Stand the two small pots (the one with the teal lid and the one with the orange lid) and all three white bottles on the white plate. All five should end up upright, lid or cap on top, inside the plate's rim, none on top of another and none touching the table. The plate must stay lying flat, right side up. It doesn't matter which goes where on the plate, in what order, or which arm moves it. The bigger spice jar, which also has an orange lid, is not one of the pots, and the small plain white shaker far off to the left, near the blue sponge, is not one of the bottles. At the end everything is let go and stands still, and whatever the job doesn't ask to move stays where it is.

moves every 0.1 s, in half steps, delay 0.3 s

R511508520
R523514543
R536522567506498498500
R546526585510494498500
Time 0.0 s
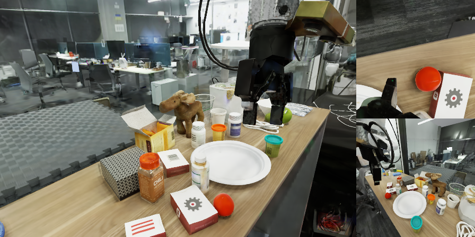C522 R537541335490594467424472441083e625430283

R548528593514492496500
R534520571512492498500
R532520573514492498500
R534520577516490496500
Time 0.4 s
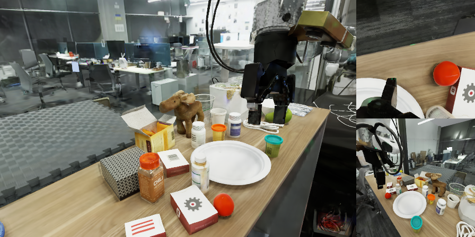C522 R543545344491595470424474440083e624430285

R542522589518488496500
R534518573514490496500
R534518577516490496500
R536520581518490496500
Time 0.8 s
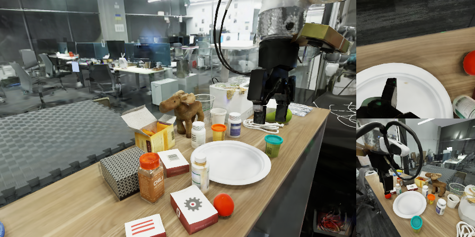C522 R548548353493597476426479436083e623430287

R542524591520490497500
R534518573514492496500
R538520575514490496500
R538522581516490494500
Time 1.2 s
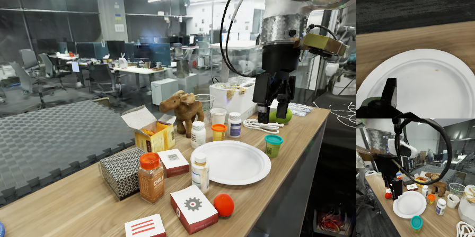C522 R553551362495598482427484433083e621430290

R544524591520488495500
R534520575516490496500
R534524573514490496500
R532526571512492496500
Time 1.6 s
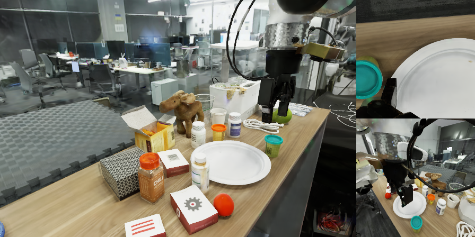C522 R559555373497600491430491430083e620431293

R532528571512492496500
R530526567510492496500
R525520557508494496500
R519520547506494498500
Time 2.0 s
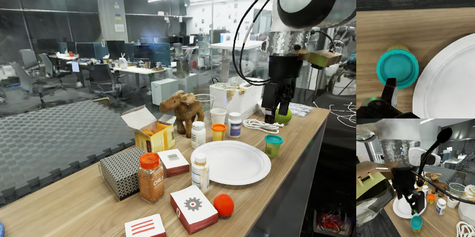C522 R563558381498600496431496428083e618432296

R513518538504494498500
R511518532504496498500
R509516530
R507516528
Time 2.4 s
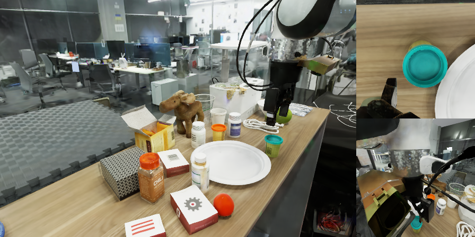C522 R567562387499600498432498427083e616433299

R509514528
R509514528
R507512526
R503506522
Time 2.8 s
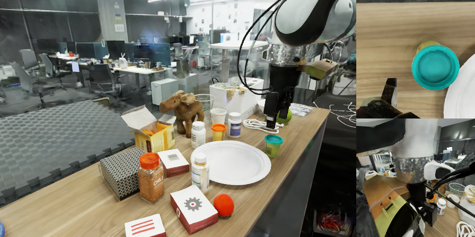C522 R568565389500600499432499426083e614434301

R502502518
R500498516
R500498514
R500498514
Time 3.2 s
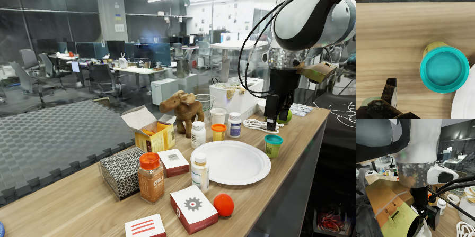C522 R569567390501600499432500426083e613434303

R500498512
R500500508
R498500504
hold
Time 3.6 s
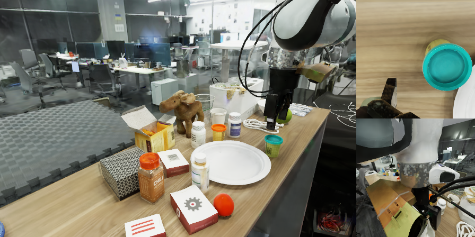C522 R569566392501600500433501426083e613435303

hold
hold
hold
R496516494
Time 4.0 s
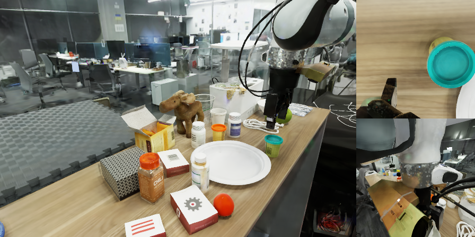C522 R569567392500600500433500426083e612435304

R494532488
R492552484
R493568480
R496566482
R498560484
R500540488
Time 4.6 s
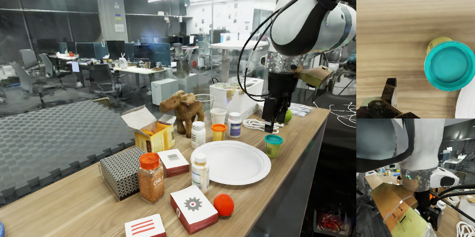C522 R568572392500600500433500426083e610436306

R502524492
R502510492
R500504492
R500500492
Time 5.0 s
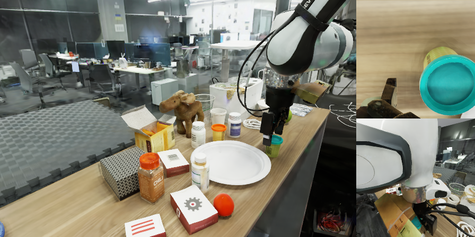C522 R567579391500600500433500426083e607438309

R500500492
R502500492500498502460
R502500492500498502460
R502500492500500500460
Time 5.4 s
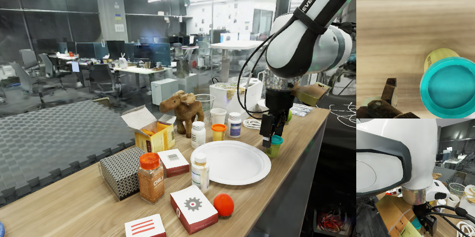C522 R567580391500600500433500426083e606439310

R502500492500500500460
R502498494500500500460
R502496496500500500460
R502496496500500500460
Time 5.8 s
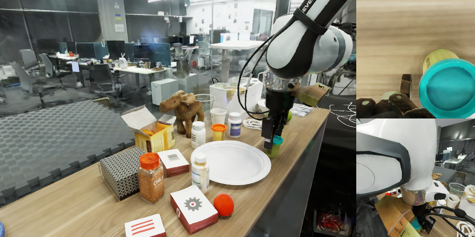C522 R567581390500600500434500425051e606439310

R502496496500500500460
R502496496
R502496498
hold
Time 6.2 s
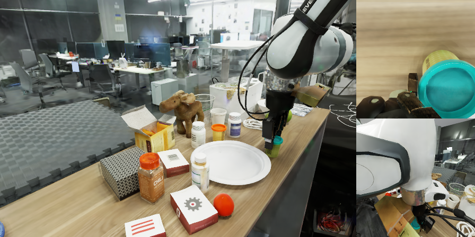C522 R567581390500600500434500425050e606439310

hold
R500472502
R500448502
R494422496
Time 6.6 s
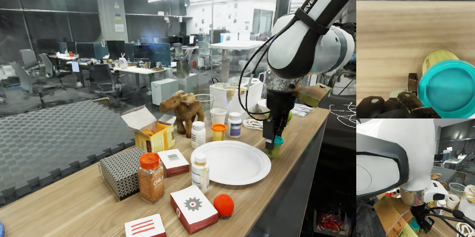C522 R567581389500600500434500425050e607438309

R490404488
R469416473
R445436461
R451466463
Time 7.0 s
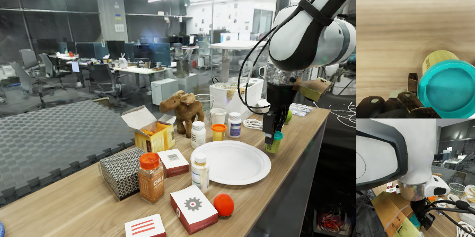C522 R567575390499600501434500425050e609437307

R441488458498504494490
R437500456498504494490
R427502452498504494490
R441502462498504494490
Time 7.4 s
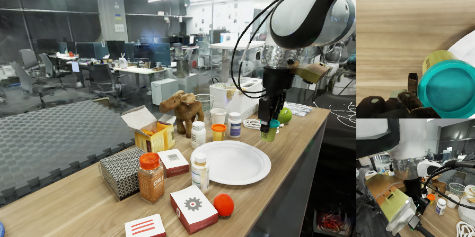C522 R559565385497600501435499424050e613434300

R441510460498504494490
R441516458498504494490
R439522454498504494490
R445538455498504494490
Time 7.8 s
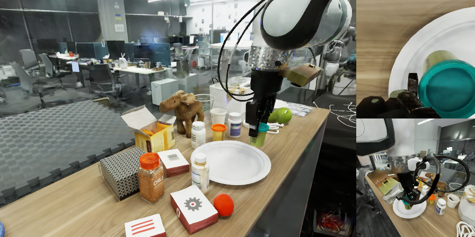C522 R549565378497600501435499424050e611434299

R455546461500504494490
R467552473500504494490
R472548481502504496490
R480538491
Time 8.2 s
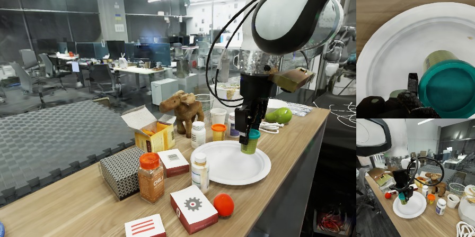C522 R542567370498600499435498424050e608434299

R484534498
R486532502
R486532502
R486532502
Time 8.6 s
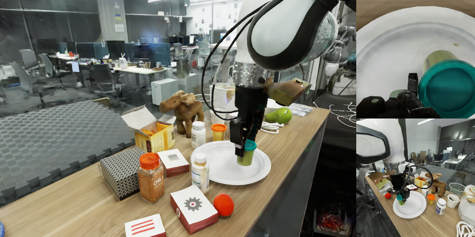C522 R540572367499600499435499424050e606435300

R486532500
R486532500
R486530500
R488524502
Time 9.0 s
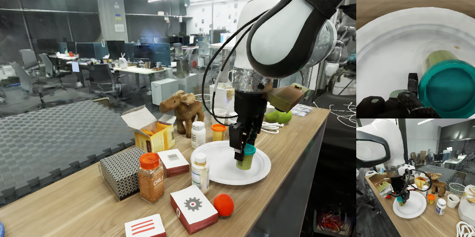C522 R539575367499600499435499424050e604436301

R488518502
R488514504
R488512504
R488512504
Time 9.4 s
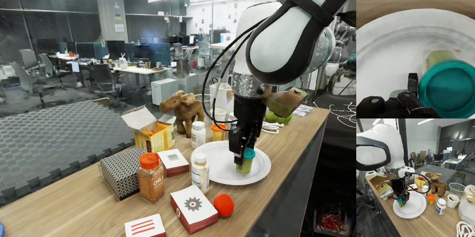C522 R539577366499600500435499424050e603437302

R488512504
R492508506
R496504508
R498500510
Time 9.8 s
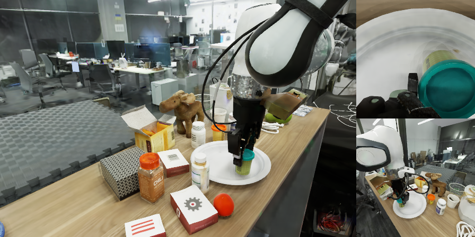C522 R539578366499600500434499425050e602437302

R500498508
R502498504
hold
R502500496
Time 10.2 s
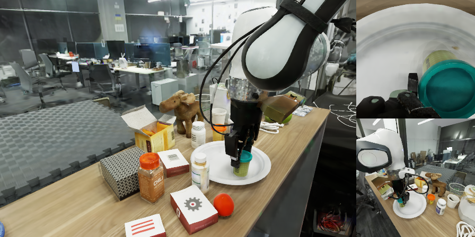C522 R537579367500600500433500425050e601438303

R502500496
R502500496
R502500496
R502500496
R502500496
R502500496
R502500496
R502504496
R502510496
R502510496498500500515
R502508498498500500515
R500504498500500500515
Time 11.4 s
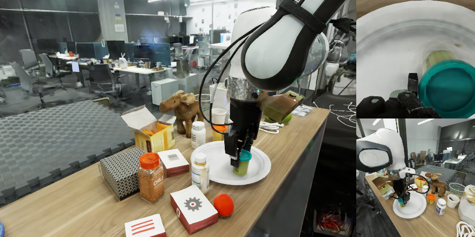C522 R537579367500600500434500425050e601438303

R498502500500500500508
hold
hold
hold
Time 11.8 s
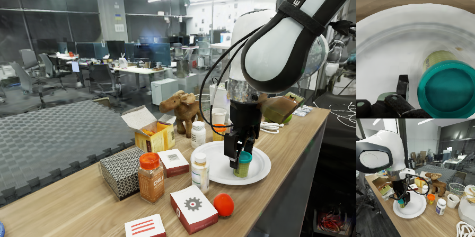C522 R538580367500600500434500425065e600438303

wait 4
R498476500
R498454500
R498434512500492500500
R499420520500486500500
R499428546500476502500
R500444570498468502500
R504464574498468500500
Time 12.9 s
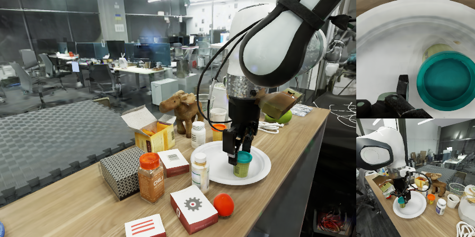C522 R536575368501600500434501424065e601437303

R502478586498466500509
R494490592496464500509
R489496598496462500506
R485498602496462500500
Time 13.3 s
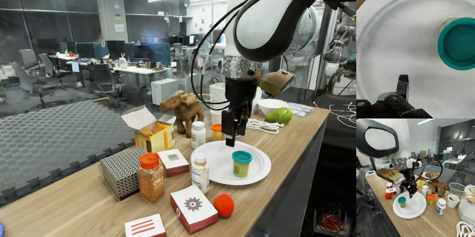C522 R536567377500600502445501416067e602437303

R481500606494462500500
R479498603494462502500
R479502597494466502500
R480506585494472504500
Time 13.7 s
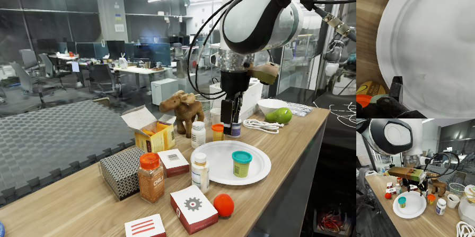C522 R535566391501600502460503408074e599441309

R480510572494476504500
R480510560494480504500
R481508548494484504500
R483510538494488506500
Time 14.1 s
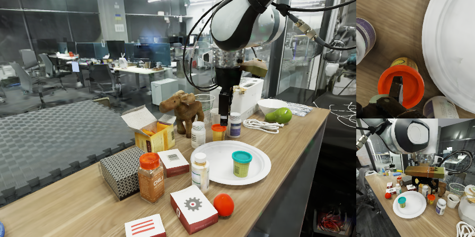C522 R534566403502600503471503404074e596445315

R487510528494490506500
R489512522494492506500
R492512518494494506500
R492512516494494506500
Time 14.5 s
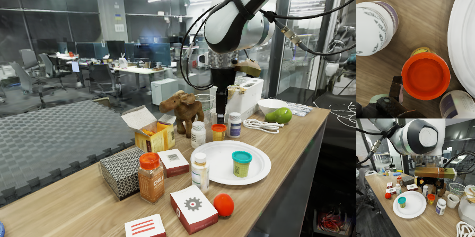C522 R532568410502600503477503403074e593450320

R492512516494494506500
R494508514494494506500
R494504510494496506500
R494500506494496506500
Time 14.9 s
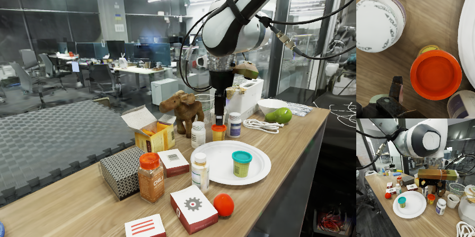C522 R531570412503600502478503403074e592451322

R496498504494496506500
R496498502494496506500
R496498502494496506500
R498498502496496506500
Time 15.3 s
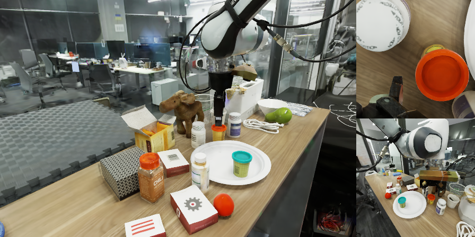C522 R531571413503600502478503403074e591453323

hold
hold
hold
hold
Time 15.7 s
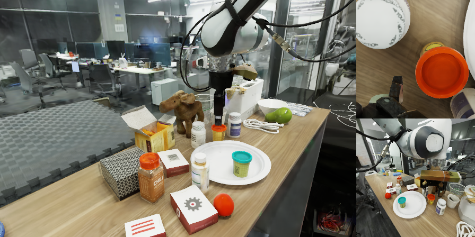C522 R531570413500600500479500402074e591453324

hold
hold
hold
hold
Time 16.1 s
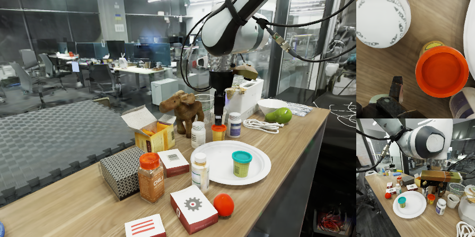C522 R531571413500600500480500402074e591453324

R502518500
R504538500
R504552500
R502558504
R500546506
R500530506
R498514506
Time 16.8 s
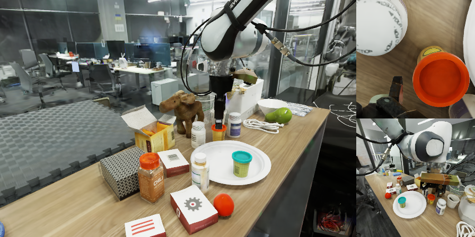C522 R531576412501600498479498402074e590455325

R498504506
R498500506
R498500506
R498500506504500502460
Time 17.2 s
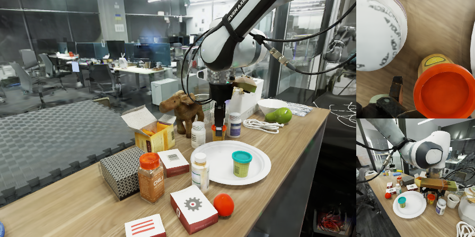C522 R531580412501600498479498402074e589457327

R498500506504500502460
R500500504504500502460
R500502502502498502460
R502502498500498500460
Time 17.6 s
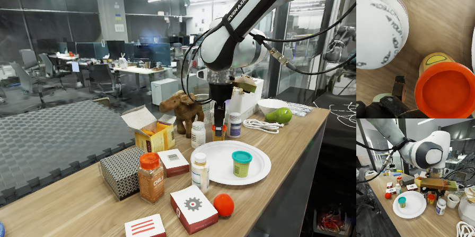C522 R531580413501600499479499402065e589457327

R502504496500500500460
R502502496500500500460
R502502496
R504502496
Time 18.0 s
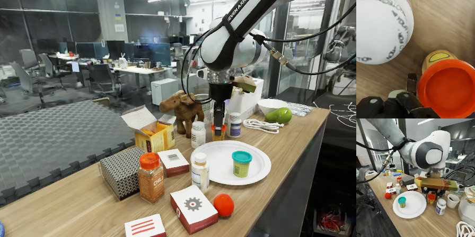C522 R531580414500600500480500402051e589457327

R504502496
R504502496
R504480496
R502456496
R504418486498510500490
R507382478498520500490
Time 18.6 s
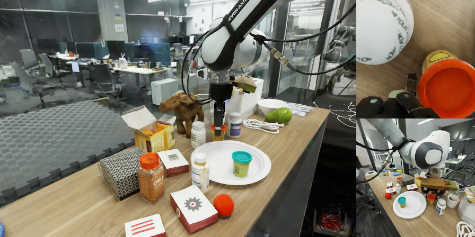C522 R531580414500600500480500402051e590456326

R511374452498528498490
R516382428498532498490
R521418405498532496490
R525450391498532496490
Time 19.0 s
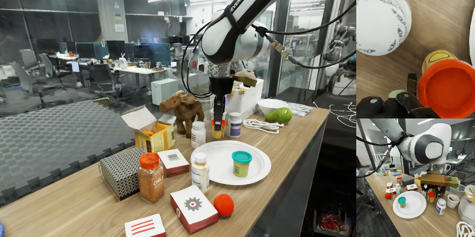C522 R531573413499600500476500403051e591453324

R527470403498526494490
R524494419500526494490
R522512435504526496490
R517532458504524496490
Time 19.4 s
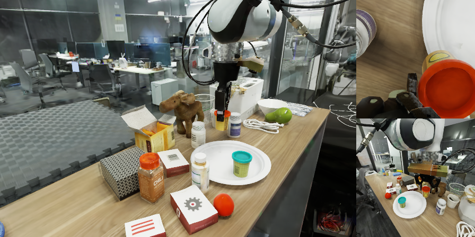C522 R532563400498600498463498407051e597445315

R513540476504522496490
R508538490504518496490
R502532502504516498490
R496524506504514498490
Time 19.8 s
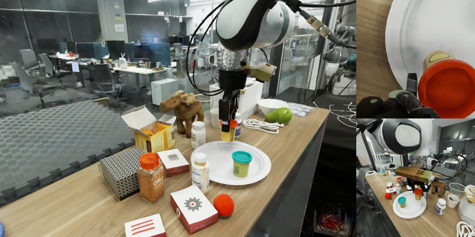C522 R535569391499600498454497411051e598442312

R492520510504510498490
R488514510504508498490
R488512510504508498490
R488510510504508498490
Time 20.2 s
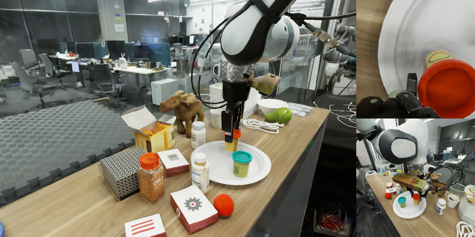C522 R537575390499600498450498413051e597443312

R488510510502508498490
R488510512502506498490
R488506512502506498490
R486500512502506498490
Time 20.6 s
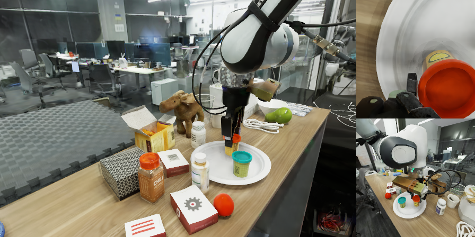C522 R537577389499600499450499413051e596444313

R486494512502506500490
R486494512502506500490
R486494512502506498490
R488494512502506498490
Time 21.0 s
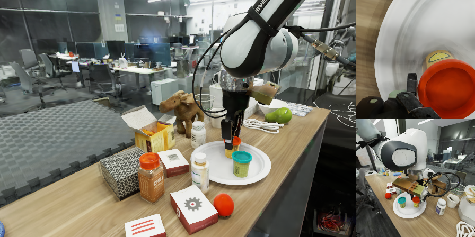C522 R537579389500600499450499414051e595444314

R488494512
R490494510
R494496508
R498498504
hold
R504500498
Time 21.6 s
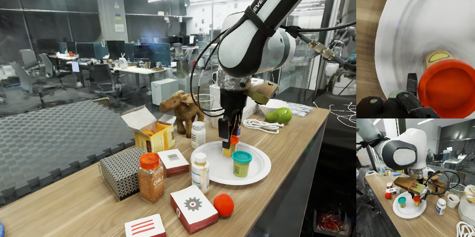C522 R535579391499600500447500415051e594445314

R504498496
R504498496
R502498498
hold
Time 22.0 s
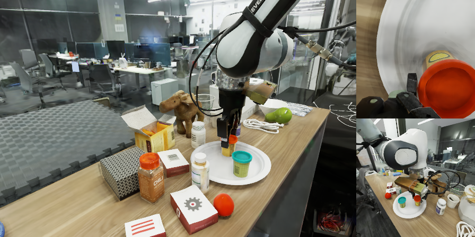C522 R535579391500600500447500415051e594445314

hold
hold
R502500500
R502504500
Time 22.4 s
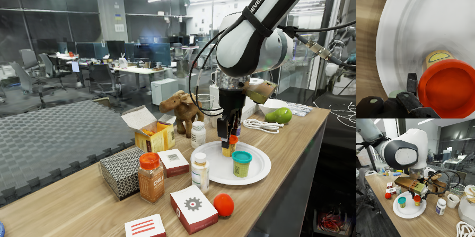C522 R535579391500600499447500415051e594445314

R502504500500500500514
R502504500500500500513
R502504500500500500513
R502504500500500500506
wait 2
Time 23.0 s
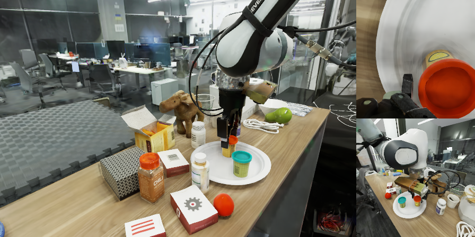C522 R535579391500600499447500415064e594445314

hold
hold
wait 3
R500480500
R500458500
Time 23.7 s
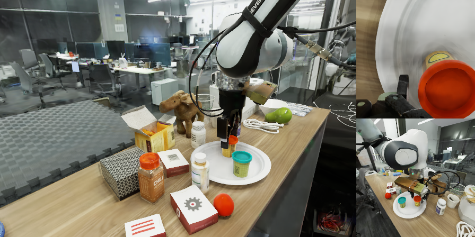C522 R535579391500600499447500415064e594445314

R504436510502510500500
R510418516502520500500
R519418539500530500500
R527426557500536500500
R523450547500528500500
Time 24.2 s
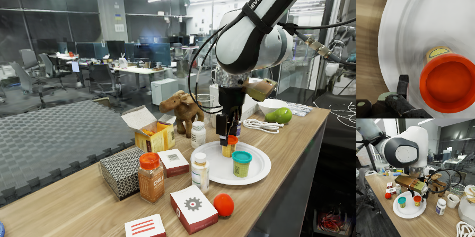C522 R535575393500600500444500417064e595444313

R523462555498530500505
R522468561498534500505
R515474552498530500505
R514476564498534500500
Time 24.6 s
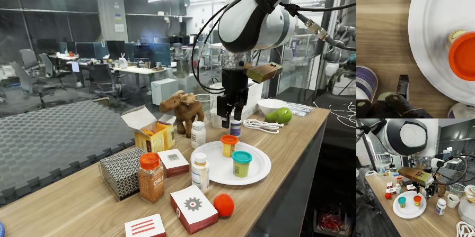C522 R539566400500600501433501426064e597443313

R514480566496534500500
R508486560496530502500
R506492558496526502500
R505496552496520502500
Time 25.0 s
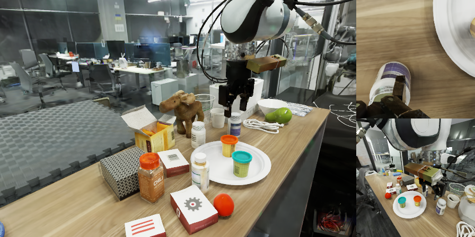C522 R543562408501600501422502438069e598444315

R501500546496516502500
R499500540498514502500
R495500532498512504500
R493504524496508504500
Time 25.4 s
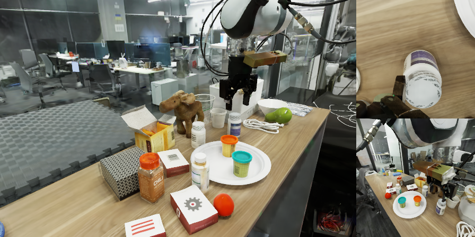C522 R546560417501600501415502448069e597446318

R494508518496504504500
R494512516
R494514514
R492514514
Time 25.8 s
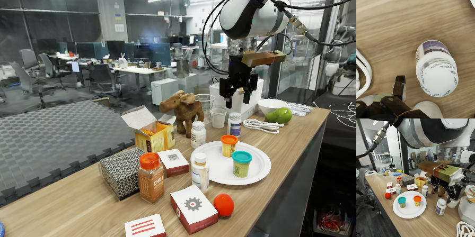C522 R548561422501600501412502452069e596449321

R492510510
R490506508
R488502506
R488498504
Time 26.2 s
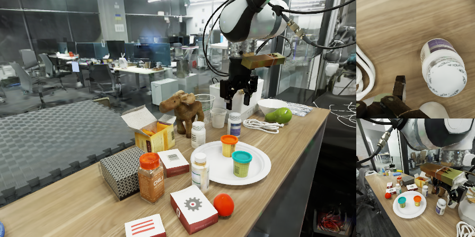C522 R548563423502600501412502453069e595450322

R488498504
R488498504
R492500502
R494500502
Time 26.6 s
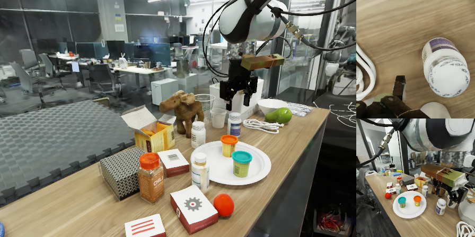C522 R548563423501600501412501453069e595450323

hold
hold
hold
hold
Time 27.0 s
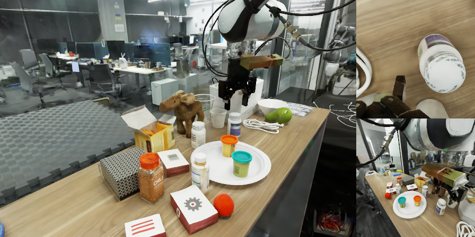C522 R547563424500600500412500453069e594451323

hold
hold
hold
hold
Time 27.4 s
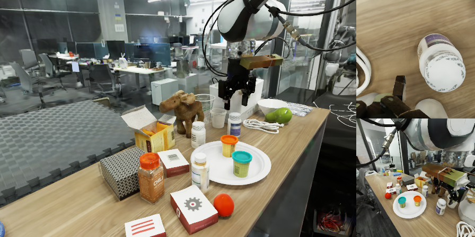C522 R547563424500600500412499452069e594452324

R500518498
R498536496
R498558496
R498574500
R500574504
R500568504
R500546504
R500528504
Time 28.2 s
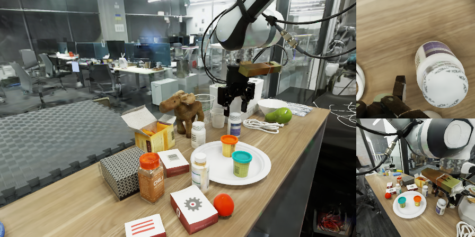C522 R547572423500600498412499452069e593454326

R500512504
R500504504
hold
hold
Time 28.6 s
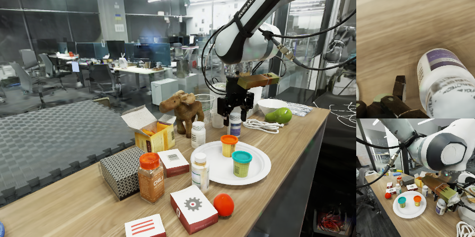C522 R547578423501600498412500452069e591457328

R500502500504500500460
R502502496502500500460
R502500494502500500460
R500498496500500500460
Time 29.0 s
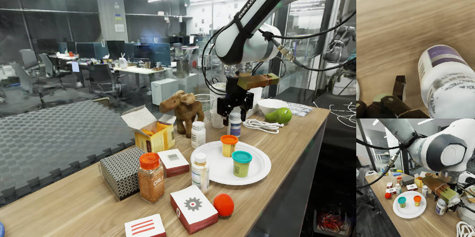C522 R546578424500600499412500452066e591457328

R500496496500500500460
R500496496500500500460
R500496496500500500460
R500496496
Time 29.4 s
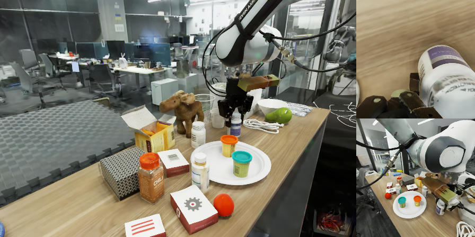C522 R547579424500600500412500452047e591457328

R500496496
R500496498
hold
R500472498
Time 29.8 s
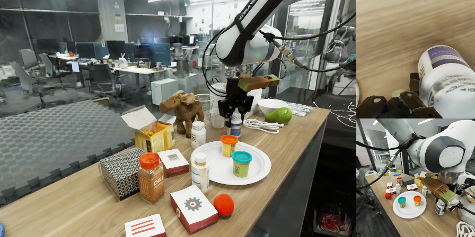C522 R547579423500600500412500452047e591457328

R500448496
R502410482500506498490
R507380464498510498490
R520378434498518496490
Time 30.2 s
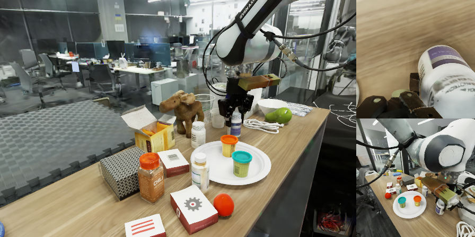C522 R546577424499600500412499452047e592455327

R532386411498522494490
R543422395498524494490
R549452389496524492490
R553474389496524492490
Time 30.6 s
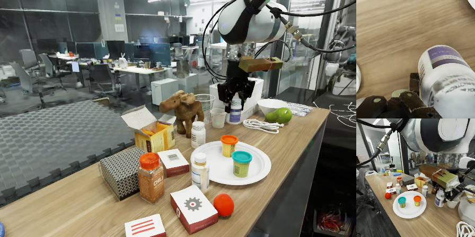C522 R545560419497600501410498456047e597447319

R544486421498518494490
R532492423500518494490
R522494423504518496490
R516496416504520496490
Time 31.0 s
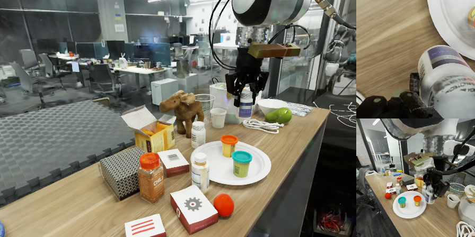C522 R550554403498600498407498465047e604439309

R496500412504522496490
R480500413504522496490
R480500439504518496490
R473522457504518496490
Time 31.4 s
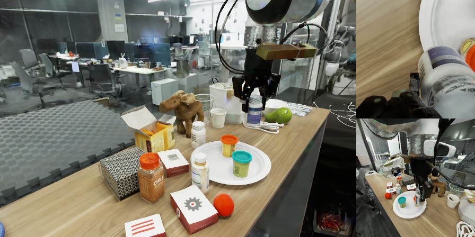C522 R552554392499600498405498470047e609435303

R473544471506520496490
R480542487506516496490
R486556498504514496490
R492562510504512496490
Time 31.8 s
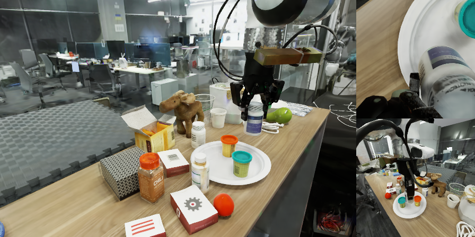C522 R547557380498600498402498478047e612433298

R494566518504510496490
R494564518502510496490
R490554518502510496490
R488544518500510498490
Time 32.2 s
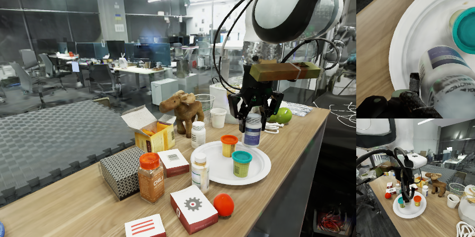C522 R546563377498600499402498481047e610434299

R488536516500508498490
R488530516500508498490
R488528516502506498490
R488528518502506500490
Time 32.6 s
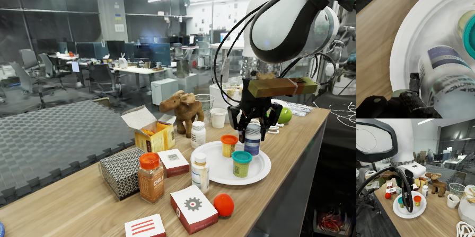C522 R547570378499600500402499483047e606436301

R490528516500506500490
R490526516500506500490
R492520516
R492514516
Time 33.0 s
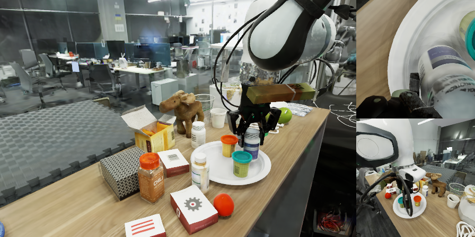C522 R547573378500600500401500483047e604437303

R492510516
R492508516
R492508516
R492508516
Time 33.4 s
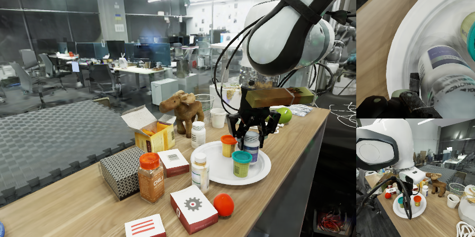C522 R546575378500600500401500484047e603437304

R492506514
R494504512
R496502508
hold
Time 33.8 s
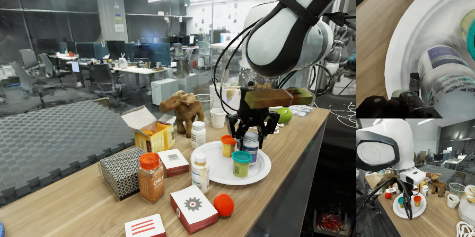C522 R546576378499600500401499484047e602438304

hold
R502498498
R502496496
R504498496
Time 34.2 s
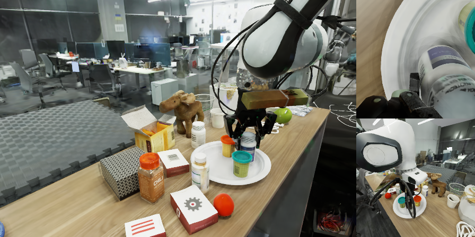C522 R545577380500600500401500485047e601438305

R502498496
R504498496
R504498496
R504498496
R502498496
R502502496
R502506496
R502506496500500498514
R504506496500500498513
R504506498500500498513
R504506498500500498505
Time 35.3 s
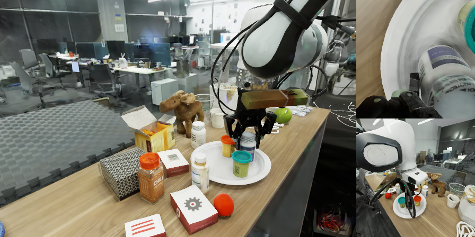C522 R545577380500600500401500485047e601438305

R504506498
R504506498
R504506498
R502504498
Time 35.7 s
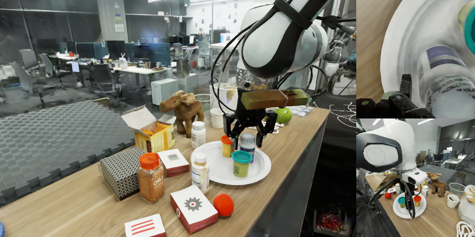C522 R545577380500600500401500486059e601438305

hold
hold
hold
R500476502
R498452502502498500500
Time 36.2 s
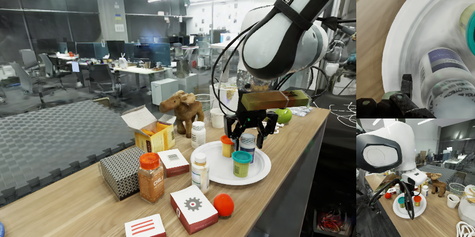C522 R545577379500600500401500486059e601438305

R496416504506484504500
R494386504510472508500
R482384512514462510509
R474394515514456510509
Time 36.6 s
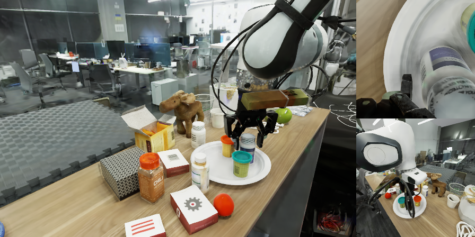C522 R545575380501600501401501484059e602437304

R457428527516454510507
R443458539516450510500
R449480535512462508500
R439492546514462508500
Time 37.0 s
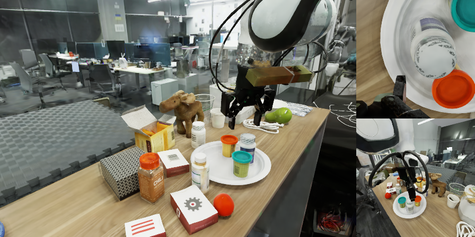C522 R542560384495600508405498468069e608435300

R426500558516458510500
R435502552512464510500
R428504560514462510500
R424504566516460510500
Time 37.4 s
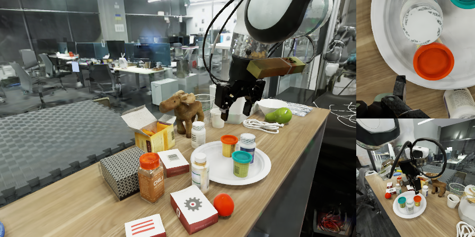C522 R535557388490599514413498450069e607435300

R436502560514466510500
R438508558512470510500
R442510557510474508500
R445510555508478508500
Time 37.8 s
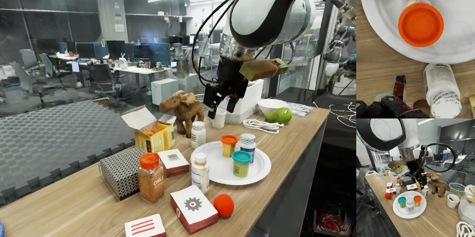C522 R527557394485597517422499438069e603437303

R449508553508480508500
R459506543506484508500
R465510537506488506500
R471512531504492506500
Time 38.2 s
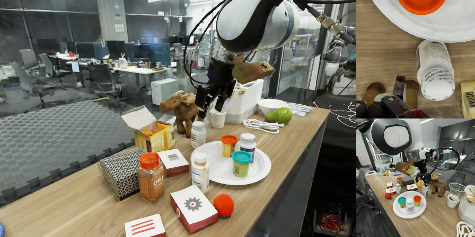C522 R519559400481596519430500429069e598440308

R475514527504494506500
R475514527504494506500
R477512527504494506500
R477512525502496506500
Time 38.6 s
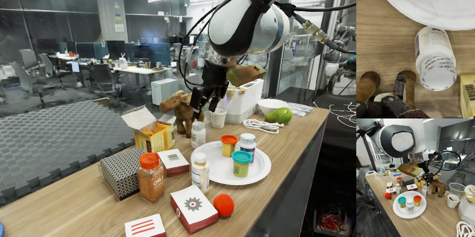C522 R516561402480596520432501427069e595443310

R479510525502496504500
R483504522502496504500
R485502520502496504500
R488498516502496506500
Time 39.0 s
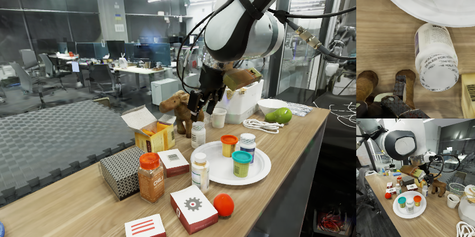C522 R515563404479596520432501427069e593444312

R490496514502496506500
R490496514502496506500
R492496514502496506500
R492498514502496504500
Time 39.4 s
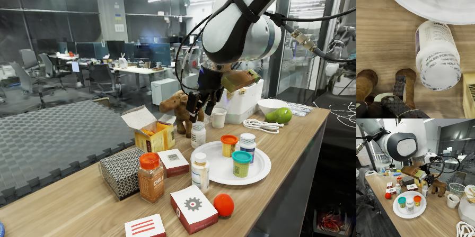C522 R514563404480596520432501427069e593445313

R496500510
R496500506
hold
hold
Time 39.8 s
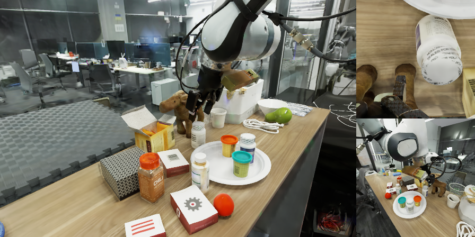C522 R513563406477595520433500426069e593445313

hold
hold
hold
R500518500
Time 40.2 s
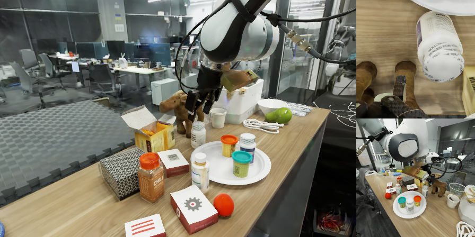C522 R513563406477595520433500425069e592446314

R500538500
R500560500
R500574500
R500572500
R502564500
R500542500
R500524502
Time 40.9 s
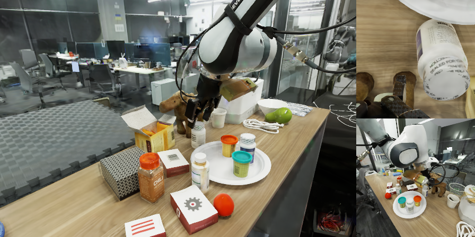C522 R512572406477595520433500426069e589449316

R498508502
R498502502
hold
hold
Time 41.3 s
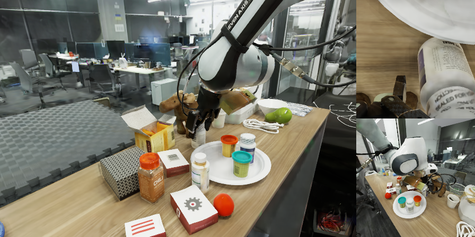C522 R513578406477595520433500426069e587452319

R500500500500500500460
R500500500500500500460
R500500500500500500460
R500500500500500500460
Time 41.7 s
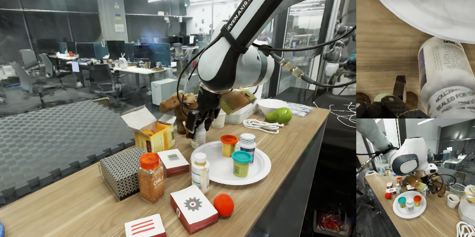C522 R513578406477595520433500426067e587452319

R500500500500500500460
R500500500500500500460
R500500500500500500460
hold
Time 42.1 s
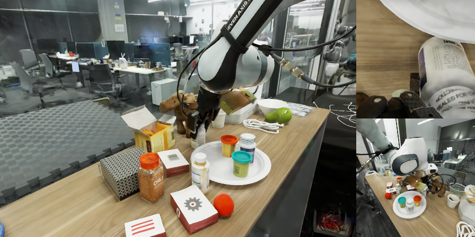C522 R513578406477595520433500426047e587452319

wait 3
R500478500500498500490
R500456500500496500490
R502432494500482500490
R506414486500470500490
R515408472498458498490
R523408463496454498490
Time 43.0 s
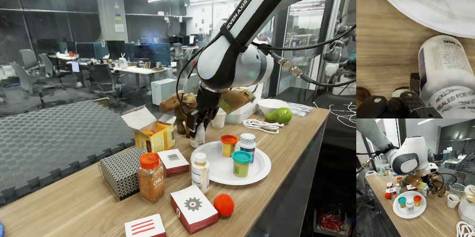C522 R511576408476595521435500424047e589451319

R529420445496452498490
R536434431496450496490
R542456415496450496490
R546472407496450496490
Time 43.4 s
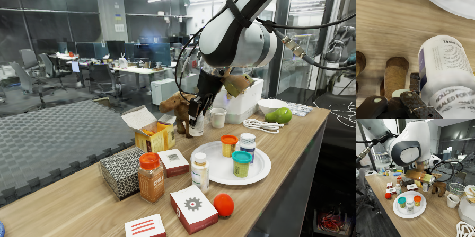C522 R511564406471594516453501412047e594447317

R548492405496450496490
R550506407496450496490
R546524415498450496490
R544536425498450496490
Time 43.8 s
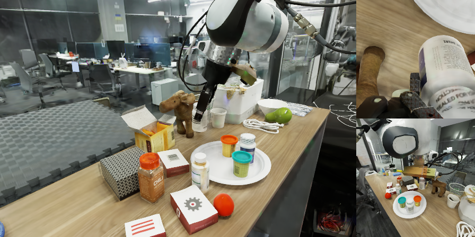C522 R514560399469595509474501403047e599443314

R536544441498458496490
R529544455498468498490
R523540467496476498490
R517538474498480498490
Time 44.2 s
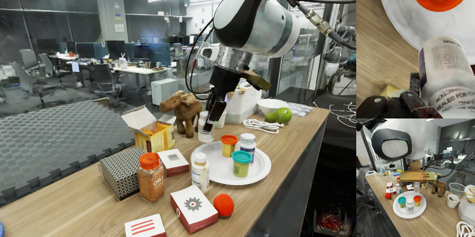C522 R518564389468595501499501400047e602441312

R512526482498486498490
R510522486498492498490
R508518490
R508518492
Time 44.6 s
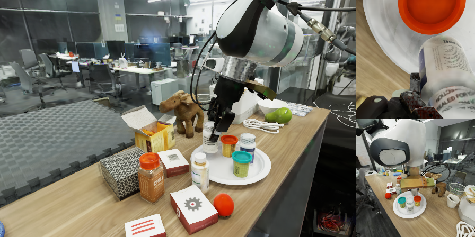C522 R520571385469595496513500401047e602442314

R506520494
R506520494
R506520494
R506514494
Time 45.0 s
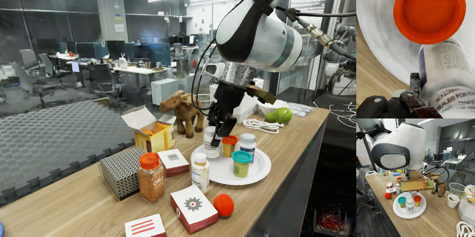C522 R521574384470595495515500401047e601443315

R506508496
R506504496
R506500496
R504500496
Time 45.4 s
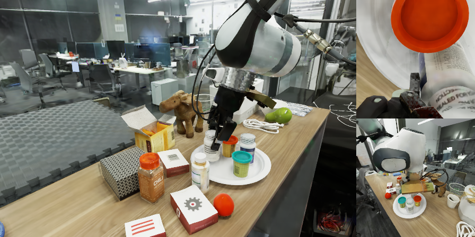C522 R521576384470595495515499401047e601444317

R504500496
R504500496
R506500496
R506500496
R504498496
R502496496
R502496498
R502496498
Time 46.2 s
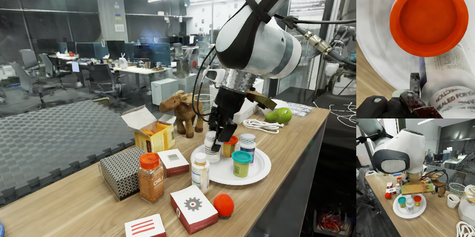C522 R521577384470595495515500401047e600444317

R502500498
R502504498
R502504498500500500514
R500502498500500500513
R500500500500500500513
R500500500500500500506
hold
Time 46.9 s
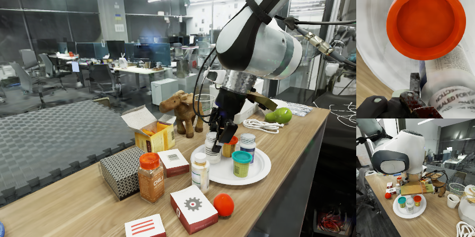C522 R521577383470595495515500401054e600444317

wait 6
R500476500
R500454500500502500500
R500420498498514492500
R502394492496528484500
R499394474495536476505
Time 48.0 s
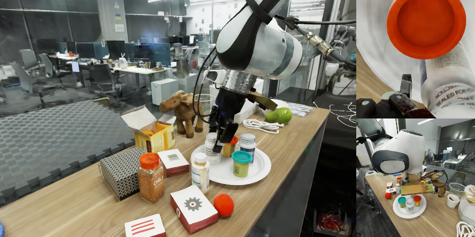C522 R521576384469595496515500401060e601443316

R493400458495538474505
R484430434495540472505
R480456421497542470500
R488480436497534476500
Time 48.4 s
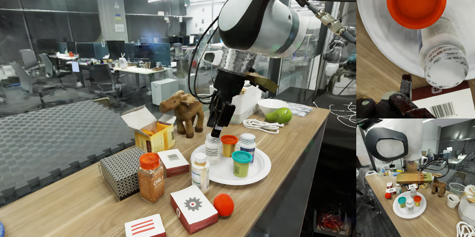C522 R520561382475597498501499400065e604439308

R490492434497534476500
R492496432497536474500
R497496444499532476500
R491496444501528478500
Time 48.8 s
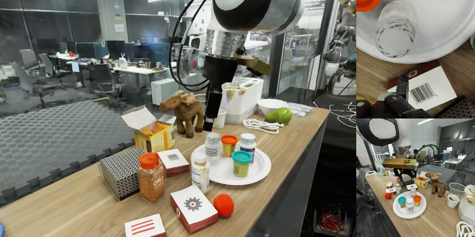C522 R515556370484599499484497401065e604436301

R493496452501524480500
R493498458502522482500
R495498464502518484500
R497498474502516486500
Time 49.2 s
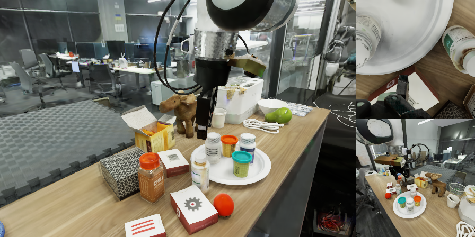C522 R513556361492600499473496404065e603436299

R498502482502512488500
R500506490502508490500
R500510494504506492500
R502516494504504492500
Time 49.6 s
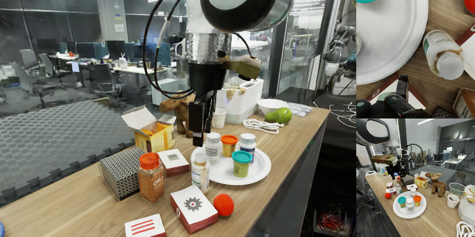C522 R511556355496600498465497406065e602436298

R500520492504504492500
R498522492504504492500
R496518496504504494500
R496514502504504494500
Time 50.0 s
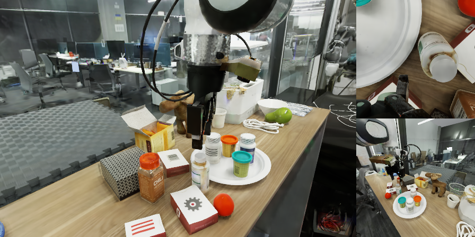C522 R511557353497600498465497406065e602436297

R496512506504504496500
R496510508504504496500
R496510508504504496500
R496510508504504496500
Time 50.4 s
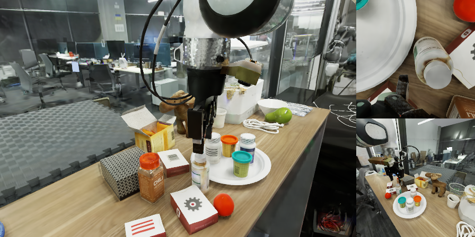C522 R512558352498600498465497406065e602436297

R494510508504504496500
R492506506
R494502506
R494500506
R498498506
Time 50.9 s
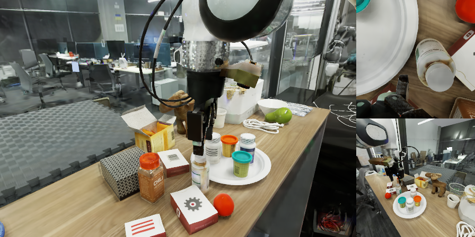C522 R512559352500600499464499407065e601436298

R500498504
hold
hold
hold
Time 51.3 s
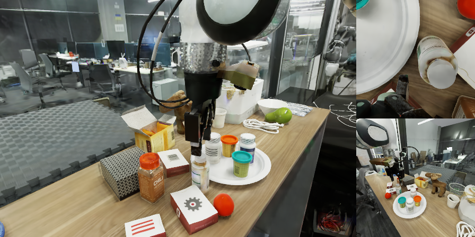C522 R511560353500600500463500407065e600436298

hold
R500514498
R500530498
R500548500
R498562500
R500568502
R502572500
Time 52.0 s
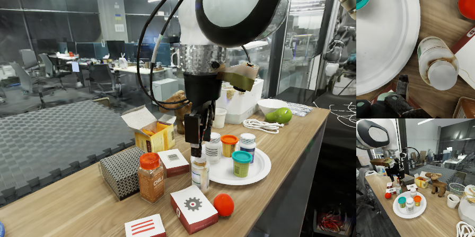C522 R511562352500600500463500407065e599437299

R502562500
R502550498
R502534498
R502520498
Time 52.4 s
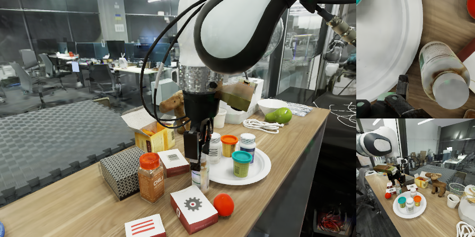C522 R510572353501600499463500407065e595440303

R504510498
R504504498
R504502498
R504502498
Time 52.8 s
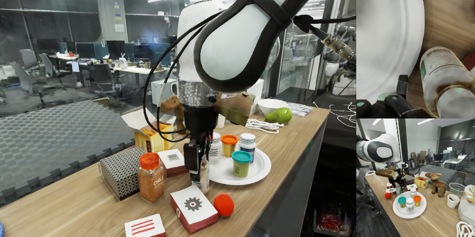C522 R510577353501600499464499407065e593442304

R504502498502502502460
R506502498502502502460
R506500498500500500460
R504498498500500500460
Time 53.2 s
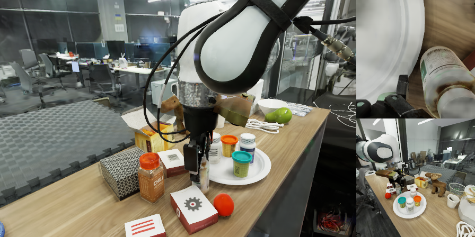C522 R510577353500600499463500407061e592442305

R502496498500500500460
R502496498500500500460
R502496498500500500460
R502496498
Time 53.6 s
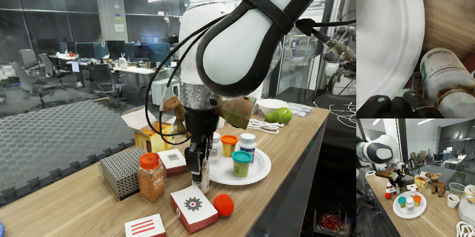C522 R510577353500600500463500407043e592442305

R502496498
R502496498
R502496500
R500472500
R500450500
R504420502500510500490
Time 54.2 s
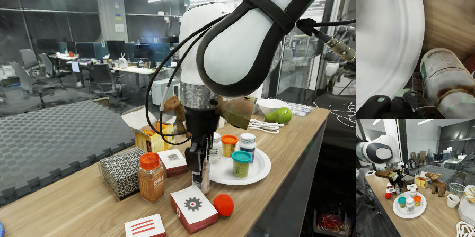C522 R511577353500600500463500407043e593441304

R510398504498518498490
R522404517498524498490
R529420531496526498490
R543452549496526500490
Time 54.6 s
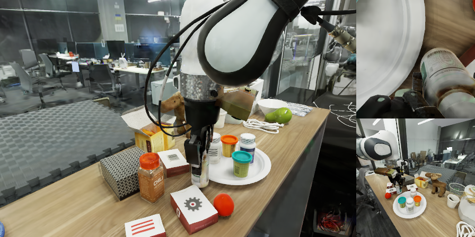C522 R510571353499600501461501408043e595440302

R550478561494528500490
R547496555492524500490
R545516551492524500490
R539528545492524500490
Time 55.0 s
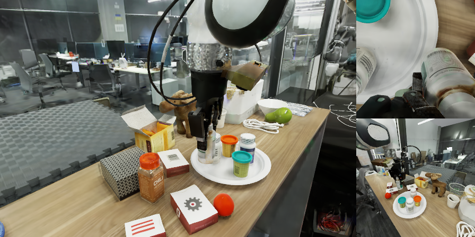C522 R516559361499600503449503414043e602436299

R523546531492522500490
R510558518494518500490
R496562512494514502490
R490560508496512502490
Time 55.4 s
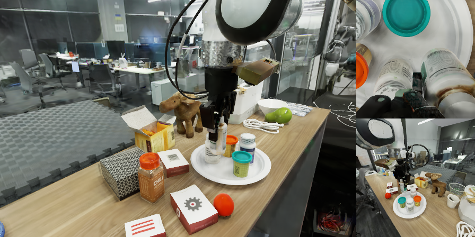C522 R524561368501600502439502421043e603436300

R488546508496510502490
R490538508496506504490
R490532508496504504490
R490530508
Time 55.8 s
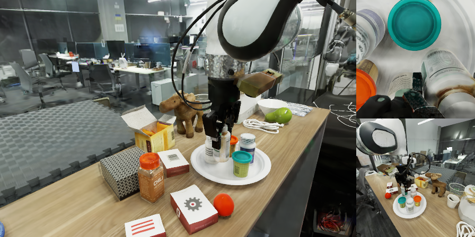C522 R525567369501600502435502424043e601437302

R490532508
R490532508
R490534508
R490528506
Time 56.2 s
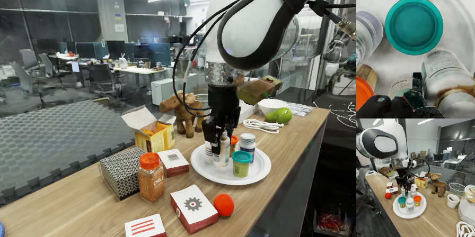C522 R525571369501600501434502425043e599439304

R490522506
R490516506
R490512506
R490512506
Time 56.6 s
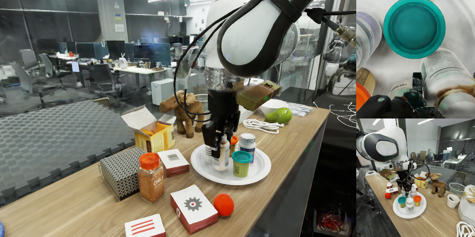C522 R525573369501600501434502425043e598439305

R490512508
R492508508
R492504506
R492500504
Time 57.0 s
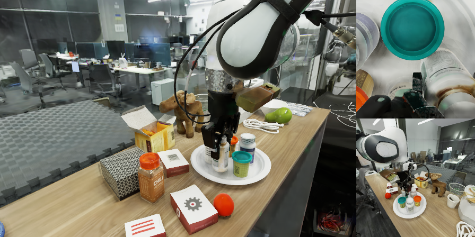C522 R525574369500600501433501426043e597440306

R494498502
hold
hold
R504498498
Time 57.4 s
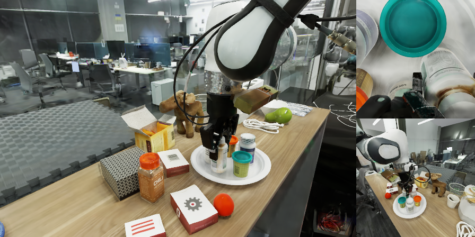C522 R524575370499600500433500426043e597441307

R504500496
R504500496
R504500496
R504500496
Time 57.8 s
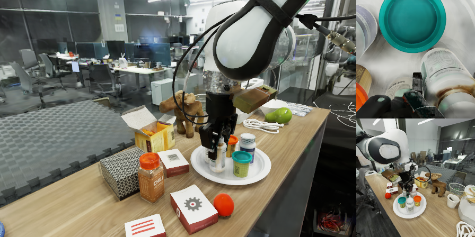C522 R523575370499600500434499425043e597441307

R504500496
R504500496
R504504496
R504510496
R502510498500500498514
R502508498500500498513
R500504500500500500513
R500502500502500500505
hold
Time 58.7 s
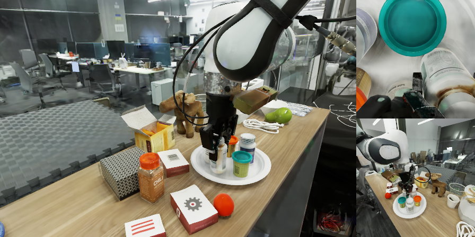C522 R524576370500600499434499425050e596441307

hold
hold
hold
hold
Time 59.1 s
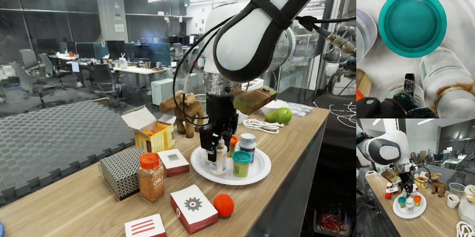C522 R524576370500600499434499425055e597441307

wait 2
R498484502
R498466502
R500434502
R500404500
R504380498500500498528
R506368494498500498528
R506380494498500498525
R506398492498500498515
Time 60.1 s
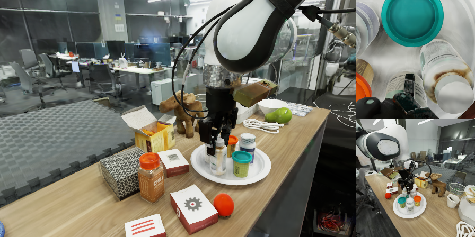C522 R523568371499600501434500425058e600439304

R506434492498500496506
R506464492
R504482492
R504490494
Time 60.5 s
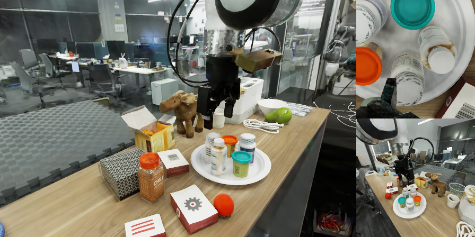C522 R523552371498600501434500425083e605435299

R504492496
R504492496
R502490498
R500492500
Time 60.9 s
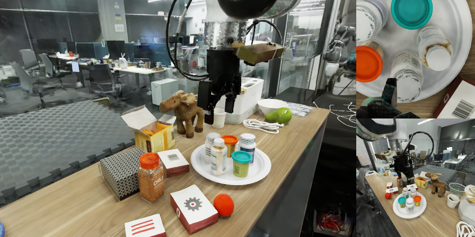C522 R523551370499600501434500425083e606435298

R500494500
hold
hold
hold
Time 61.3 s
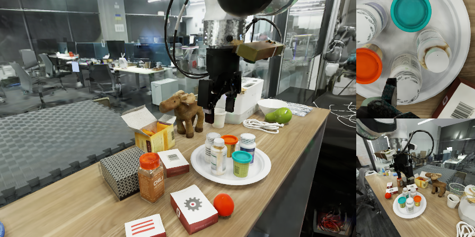C522 R524551370500600500434500425083e606435298

hold
hold
hold
hold
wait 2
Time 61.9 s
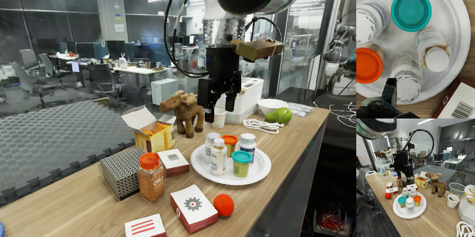C522 R524550370500600500434500425083e606435298

hold
hold
hold
hold
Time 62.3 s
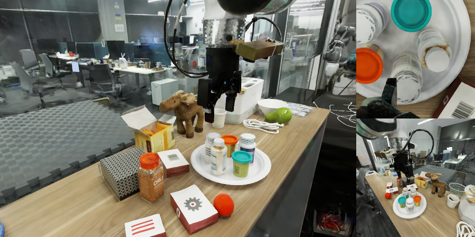C522 R524550370500600500434500425083e606435298

hold
hold
hold
hold
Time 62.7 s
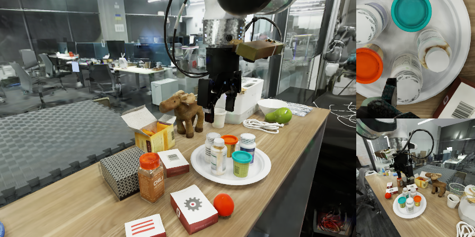C522 R524550370500600500434500425083e606435298

done
